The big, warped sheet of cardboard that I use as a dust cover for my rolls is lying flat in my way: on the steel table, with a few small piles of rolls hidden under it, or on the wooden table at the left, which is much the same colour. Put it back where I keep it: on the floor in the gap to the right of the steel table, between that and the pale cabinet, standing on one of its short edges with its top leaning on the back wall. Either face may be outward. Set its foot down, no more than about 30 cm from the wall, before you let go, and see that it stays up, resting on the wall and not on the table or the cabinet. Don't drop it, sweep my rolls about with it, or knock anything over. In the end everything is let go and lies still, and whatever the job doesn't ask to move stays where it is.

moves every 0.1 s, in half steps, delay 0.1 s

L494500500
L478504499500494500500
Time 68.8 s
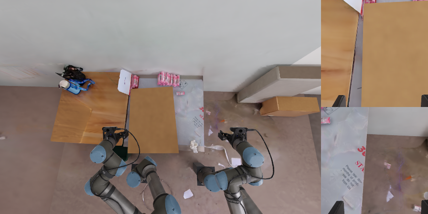C575 R601738268503589546600497500088 L418736270501588547600499501088

L450508497498486498500
L422514493498478498500
L395518487496470498500
L373520476496464498500
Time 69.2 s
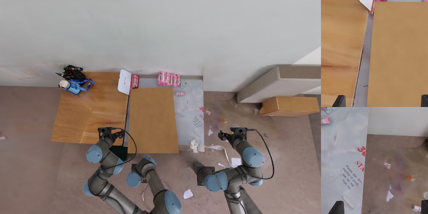C575 R601738268503589546600497500088 L406738269496589546599498512088

L354526463496458496500
L339530446496456494500
L328534425496452494500
L322536405496448494500
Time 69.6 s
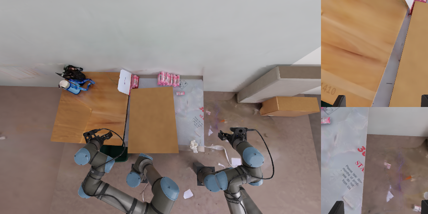C575 R601738268503589546600497500088 L378743260487590542592495538088

L323538381496442494500
L329540357499440492500
L338542333499438492500
L353544314499440492500
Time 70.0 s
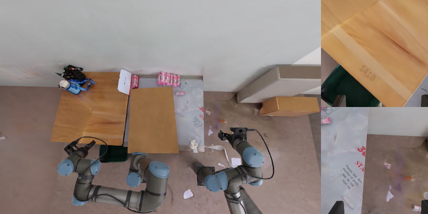C575 R601738268503589546600497500088 L347750236477591534572492569088

L372544300499440492500
L395544287501440490500
L420544278503440492500
L442544276503440492500
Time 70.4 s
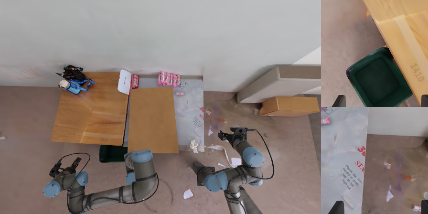C575 R601738268503589546600497500088 L327758198472593524541489591088

L466542283503444492500
L485540293503446492500
L504538306502452494500
L517536323502456496500
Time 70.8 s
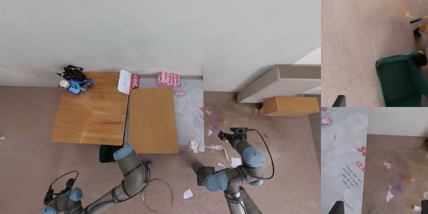C575 R601738268503589546600497500088 L323765161469594515508486599088

L528532345502462496500
L530528370504466496500
L531522394502472496500
L525516421502480498500
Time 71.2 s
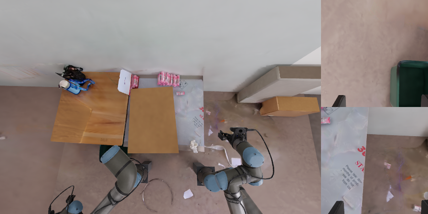C575 R601738268503589546600497500088 L328770136468594510485485598088

L517510453500488498500
L507506480
L500502494
hold
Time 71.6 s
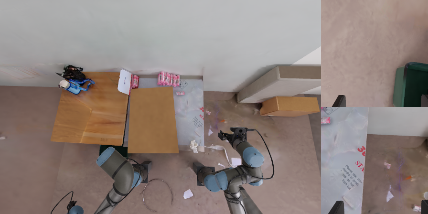C575 R601738268503589546600497500088 L330771130468594509480485597088

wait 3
R496504502498498498500
R486514507496490494500
R469528516491480487500
R452544523487468481500
R434560528482458473500
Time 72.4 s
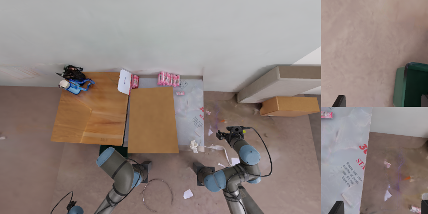C575 R597742270504591542599491510088 L330771130468595509480485597088

R418572527480446467500
R400584526477434458500
R386590521473426454500
R373596514471416448500
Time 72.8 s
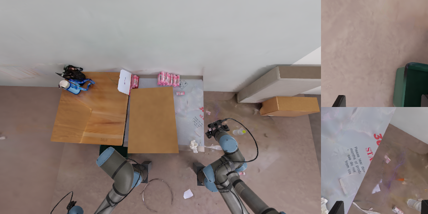C575 R580756275512594532583473549088 L330771130468595509480485597088

R364600503472408442500
R356600491474400438500
R349600476474396432500
R344598464474390428500
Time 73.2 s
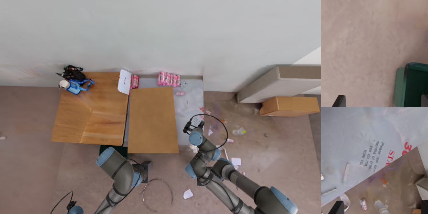C575 R554773274530591529527463589088 L330771130468595509480485597088

R343594450475386424500
R344588438477382420500
R345580422481382417500
R347574410485382413500
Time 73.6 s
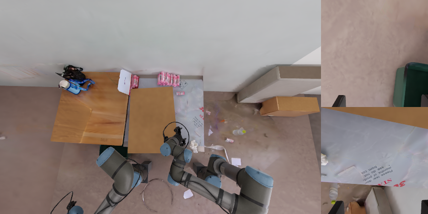C575 R526790264546577545446484582088 L330771130468595509480485597088

R352566398490386411500
R359562389494388409500
R367556379500392412500
R376552370506396412500
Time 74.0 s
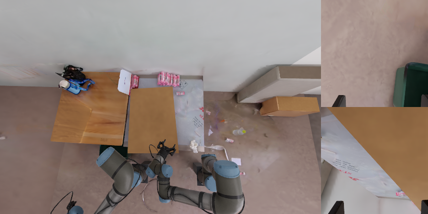C575 R500801244540554574409531527088 L330771130468595509480485597088

R386546363511402415500
R399542359517408419500
R413540360521416423500
R426536365524424431500
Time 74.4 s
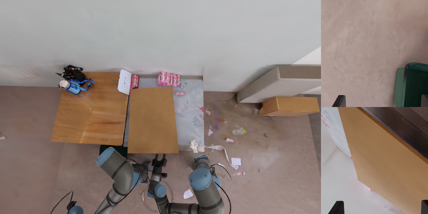C575 R481809219511532594434573483088 L330771130468595509480485597088

R440534372526434438500
R451528381527442448500
R464526398525452455500
R473520414522460465500
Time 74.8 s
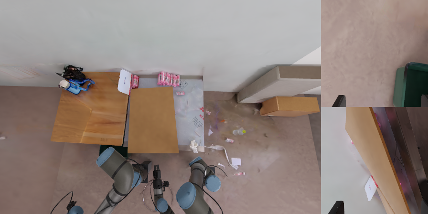C575 R471814197483517597472594479088 L330771130468595509480485597088

R484516437516472473500
R490510461511482485500
R497504484504492492500
hold
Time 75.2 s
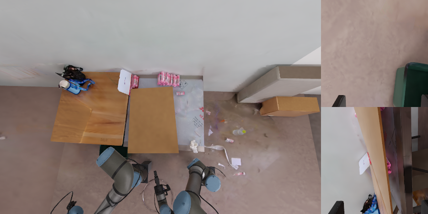C575 R469816189472513595486598483088 L330771130468595509480485597088

hold
hold
hold
R493502518502502500500
R480504567508506497500
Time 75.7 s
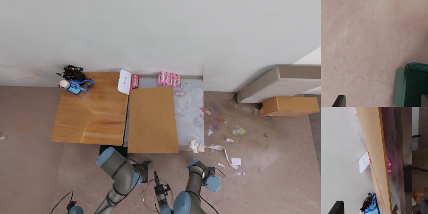C575 R469816189472513595487598483088 L330771130468595509480485597088

R466510632515512491500
R462516684517516485500
R473524701517518483500
R488526682513516483500
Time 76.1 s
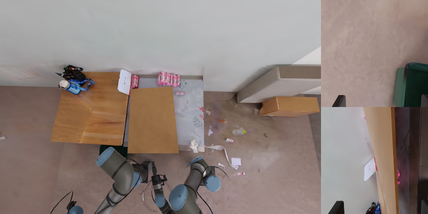C575 R463818217481505598493600493088 L330771130468595509480485597088

R500522630509512489500
R502512562502506494500
R501504514
hold
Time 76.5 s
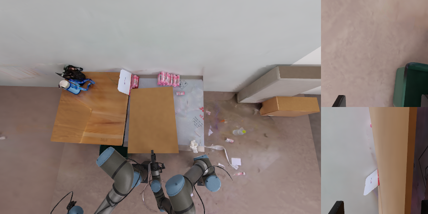C575 R463821233486503599498600497088 L330771130468595509480485597088

hold
hold
hold
R500498500502500500460
R500498500504500500460
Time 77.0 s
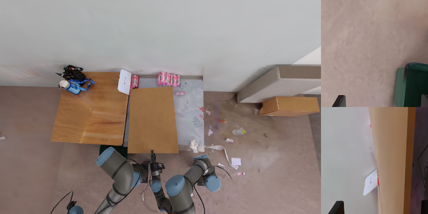C575 R463821233486502599498600497087 L330771130468595509480485597088

R498498500504500500460
R498500500504500500460
R500498500504500500460
R500498500506500500460
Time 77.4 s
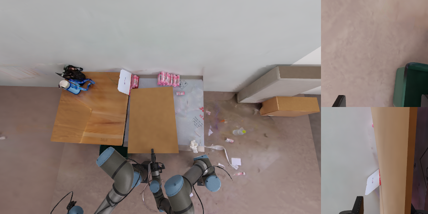C575 R463821233486500599498600500033 L330771130468595509480485597088

R500498502504500500467
R498500500502500500481
R500500502502500500490
R500498500502500500490
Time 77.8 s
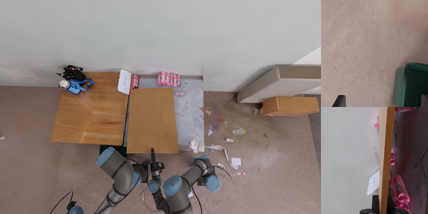C575 R463821233486499599498600501010 L330771130468595509480485597088

R500498500502500500490
hold
hold
R500484500
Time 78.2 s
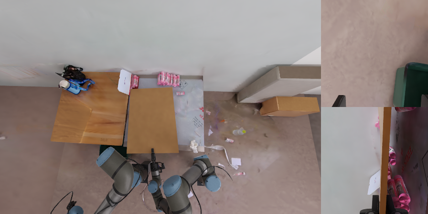C575 R463821233486498599498600502010 L330771130468595509480485597088

R500470500
R506444502500504500491
R512428505
R531402512500514500490
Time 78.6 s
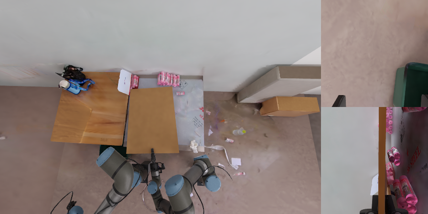C575 R464813234488498599498600502010 L330771130468595509480485597088

R547390519500518498490
R568386528500528498490
R576394533498528498490
R586402536496532500490
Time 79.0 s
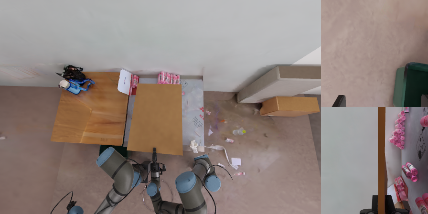C575 R474793238502498600499600502010 L330771130468595509480485597088

R590406536494532500490
R596412538492534501490
R596414540490534501490
R600418542484534503490
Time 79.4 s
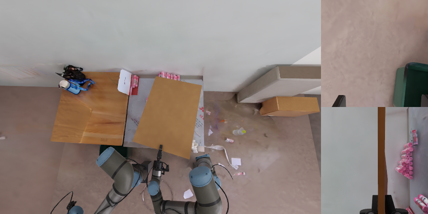C575 R491777245522503597498600497010 L330771130468595509480485597088

R599422544482534505490
R601424548477530509490
R599426550475526510490
R599426552473522512490
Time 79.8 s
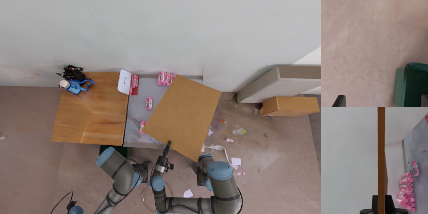C575 R509763253540517590493599485010 L330771130468595509480485597088

R597428552473520514490
R597426552473516516490
R597426552475514518490
R599426548477510519490
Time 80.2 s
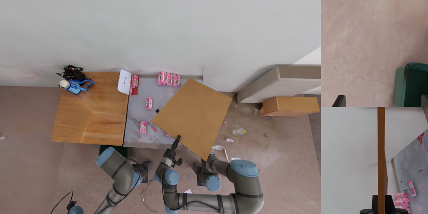C575 R527750262547536581481593470010 L330771130468595509480485597088

R599426546479510517490
R602426541481506517490
R602424539483506517490
R604424533485506517490
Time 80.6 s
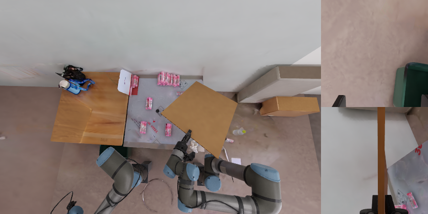C575 R545737270546551573469586460010 L330771130468595509480485597088

R604424531487506515490
R607426523487506513490
R609426519489504513490
R610424511489504513490
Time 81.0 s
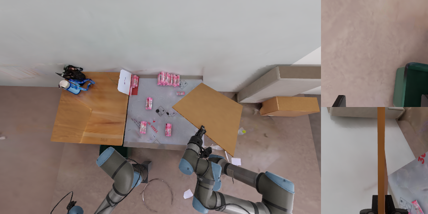C575 R564724275543561567460579454010 L330771130468595509480485597088

R610424509491504511490
R608422503489504509490
R610422501487504509490
R608422497487502509490
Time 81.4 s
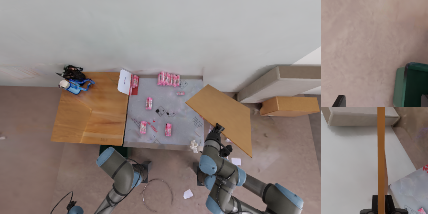C575 R584710276540568561454573450010 L330771130468595509480485597088

R609422495485502509490
R603424492486500507490
R599424494483498509490
R590428496485496509490
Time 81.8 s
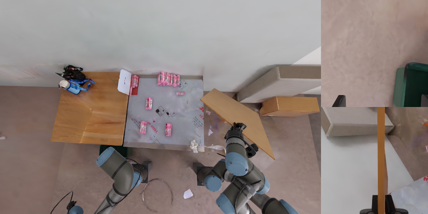C575 R602696274537575554450565443010 L330771130468595509480485597088

R588428498485494509490
R584434499485492509490
R586436501487490509490
R584438501489486511490
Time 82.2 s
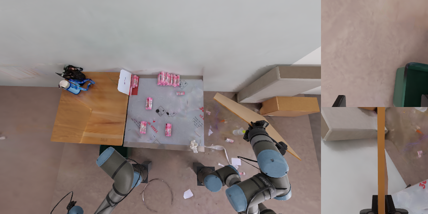C575 R618684274529582549449556435010 L330771130468595509480485597088

R586440499491484513490
R576446495493484514490
R569454492495486512490
R549466489499488510490
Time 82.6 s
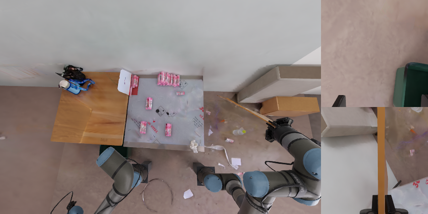C575 R632674273518586547452549428010 L330771130468595509480485597088

R539472490499490508490
R518486493500496504490
R510492499
hold
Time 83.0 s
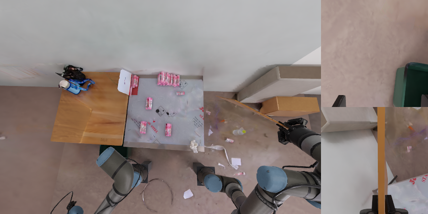C575 R637671272513587548453548426010 L330771130468595509480485597088

hold
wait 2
R501504510
R506516538496496500490
R513536581492490499490
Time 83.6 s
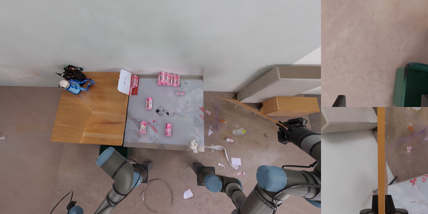C575 R637671274513587547453548426010 L330771130468595509480485597088

R522560626486486499490
R530586658484482501490
R538614685480480501490
R545648701478476503490
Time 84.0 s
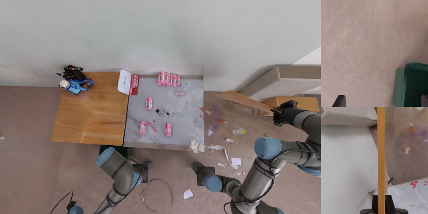C575 R642686300508591540462540417010 L330771130468595509480485597088

R551678710476476504490
R557710708476474506490
R560734698476474506491
R538658621484482505491
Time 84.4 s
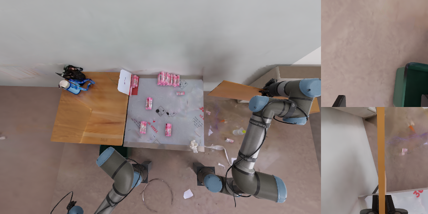C575 R652721337500597526475525407009 L330771130468595509480485597088

R537668607486482505492
R540692603486482507492
R536674592488484507492
R531670576488486507492
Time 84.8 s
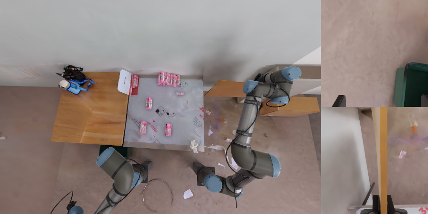C575 R658755357494598516485515402009 L330771130468595509480485597088

R530678566488484507492
R539734579485480509492
R531700554487484509492
R522652535492490507492
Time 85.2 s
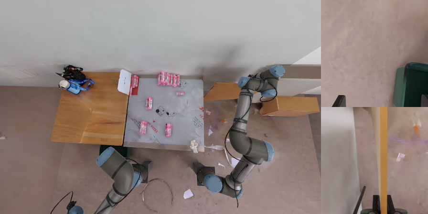C575 R664787368488599508494508400009 L330771130468595509480485597088

R513596519496494506492
R506542506
R502510500
hold
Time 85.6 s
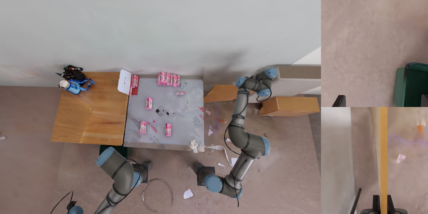C575 R665799371485599506496506400009 L330771130468595509480485597088

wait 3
R500500500
R500502500
R500504500
R500506500
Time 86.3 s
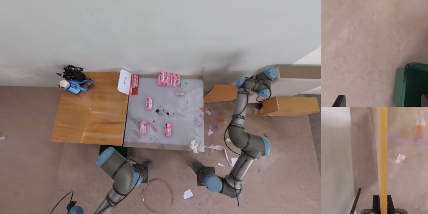C575 R665800370485599506496506400009 L330771130468595509480485597088

R500506500
R500506500
R500506500
R500504500
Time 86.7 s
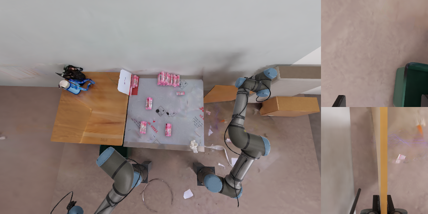C575 R665801370485599506496506400009 L330771130468595509480485597088

R500506500
R500508500
R500506500
R500504500
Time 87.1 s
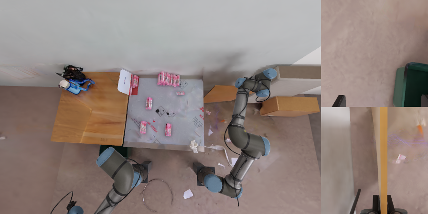C575 R665802370485599506496506400009 L330771130468595509480485597088

R500506500
R500504500
R500506500
R500508498
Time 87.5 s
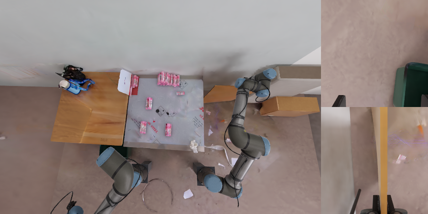C575 R665803370485599506496505400009 L330771130468595509480485597088

R500506500
R500506500
R500504500
R500506500
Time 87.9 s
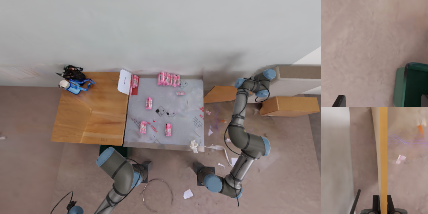C575 R665803370485599506496506400009 L330771130468595509480485597088

R500508500
R500508500
R500508500
R500500500
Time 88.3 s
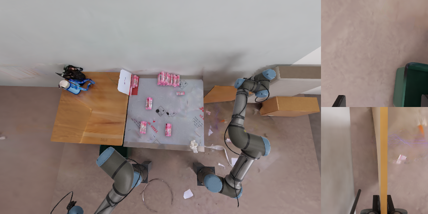C575 R665804370485599507496506400009 L330771130468595509480485597088

hold
hold
R500504500
R500504500
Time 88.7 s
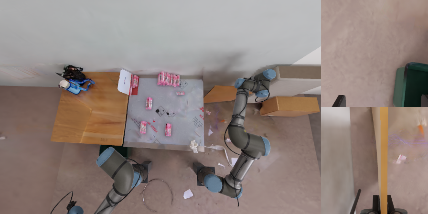C575 R665804370485599506496506400009 L330771130468595509480485597088

hold
hold
hold
hold
R500502500502500500514
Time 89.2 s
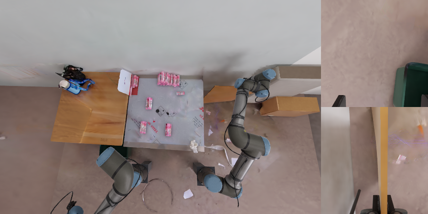C575 R665804370485599506496506400009 L330771130468595509480485597088

R500500500502500500509
R500500500500500500509
hold
hold
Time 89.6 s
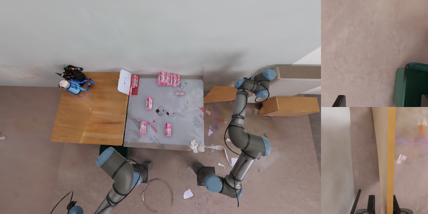C575 R665804371485599506496506400017 L330771130468595509480485597088

hold
hold
hold
hold
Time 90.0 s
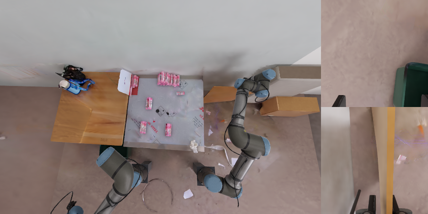C575 R665804370485599506496506400017 L330771130468595509480485597088

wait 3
R499498510506500498540
R499498518512500497540
R498498528516502495540
R496500532518502495535
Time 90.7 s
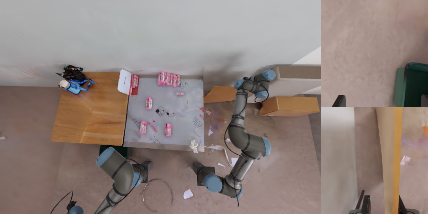C575 R666804373487598512496512401041 L330771130468595509480485597088

R496500536518502495524
R496502532518500495512
R496502532518500495500
R496504532518500495500
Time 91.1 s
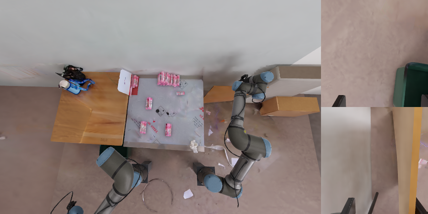C575 R665804379490597523496523403065 L330771130468595509480485597088

R498504534518502495500
R496504532516502495500
R498504532516502495500
R496506532518502495500
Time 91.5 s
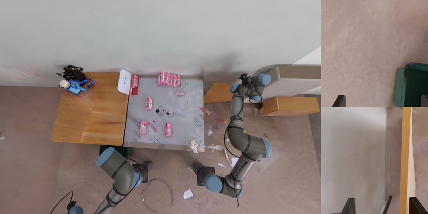C575 R665804385493594534496534406065 L330771130468595509480485597088

R498508534518502495500
R496512532518502495500
R498506534516502495500
R498514532514502497500
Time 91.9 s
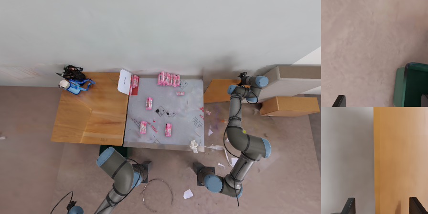C575 R665805391497589545496545411065 L330771130468595509480485597088

R498512534512502497500
R498512534512502497500
R496510532512502497500
R498508532514500497500
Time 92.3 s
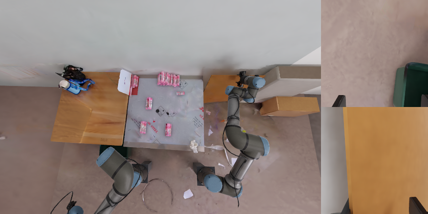C575 R664806397499585553496552415065 L330771130468595509480485597088

R498510532514500497500
R498512532512502497500
R496512532512502497500
R498510530510502497500
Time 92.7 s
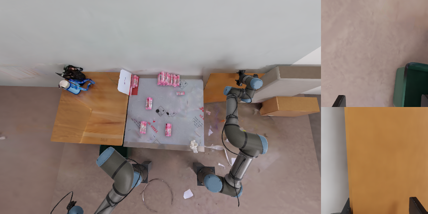C575 R664806403501580560496560420065 L330771130468595509480485597088

R499508522508500499500
R499494508
R498480498
R498468494
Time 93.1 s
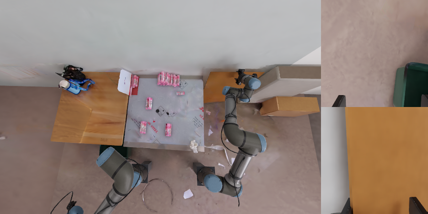C575 R664805405502578562497562422065 L330771130468595509480485597088

R501462492
R501464492
R501464492
R500478494
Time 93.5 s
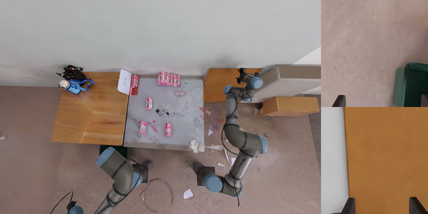C575 R664799404502578562497562422065 L330771130468595509480485597088

R500490496
hold
hold
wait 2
R500476468500500500522
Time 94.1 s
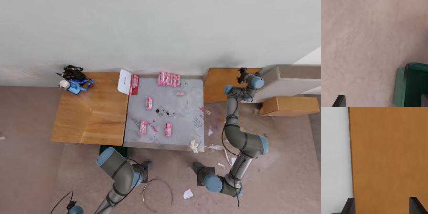C575 R664797404502578562497562422065 L330771130468595509480485597088

R500452436500500500522
R500432410500500500522
R500432410500500498510
R498434410
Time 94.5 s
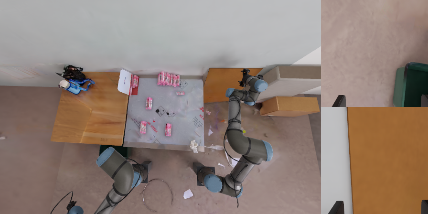C575 R664788390502578562497562422087 L330771130468595509480485597088

R498432410
R500434410
R500432410
R500460444
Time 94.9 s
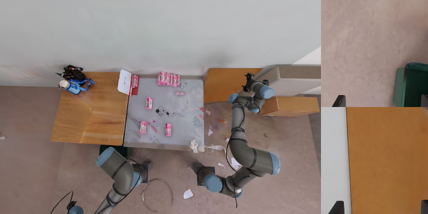C575 R663776374502578562497562422087 L330771130468595509480485597088

R500482476
hold
hold
hold
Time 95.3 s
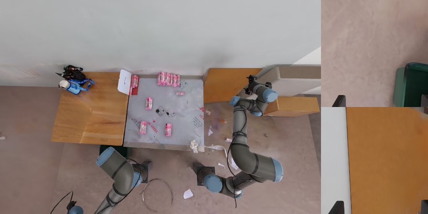C575 R663773371502578562497563422087 L330771130468595509480485597088

hold
hold
hold
hold
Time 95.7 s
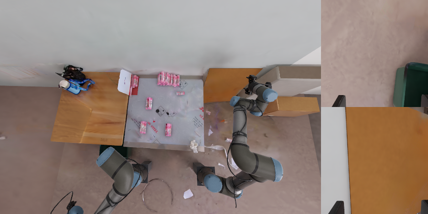C575 R663773371502578562497562422087 L330771130468595509480485597088

hold
hold
hold
hold
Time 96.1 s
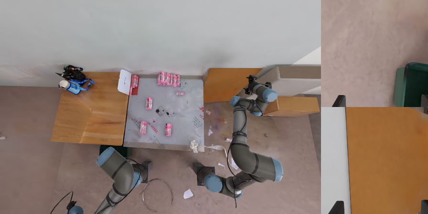C575 R664773371502578562497562422087 L330771130468595509480485597088

hold
hold
hold
hold
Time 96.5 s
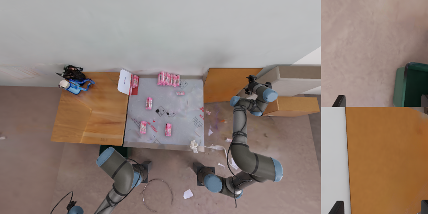C575 R664773371502578562497562422087 L330771130468595509480485597088

done
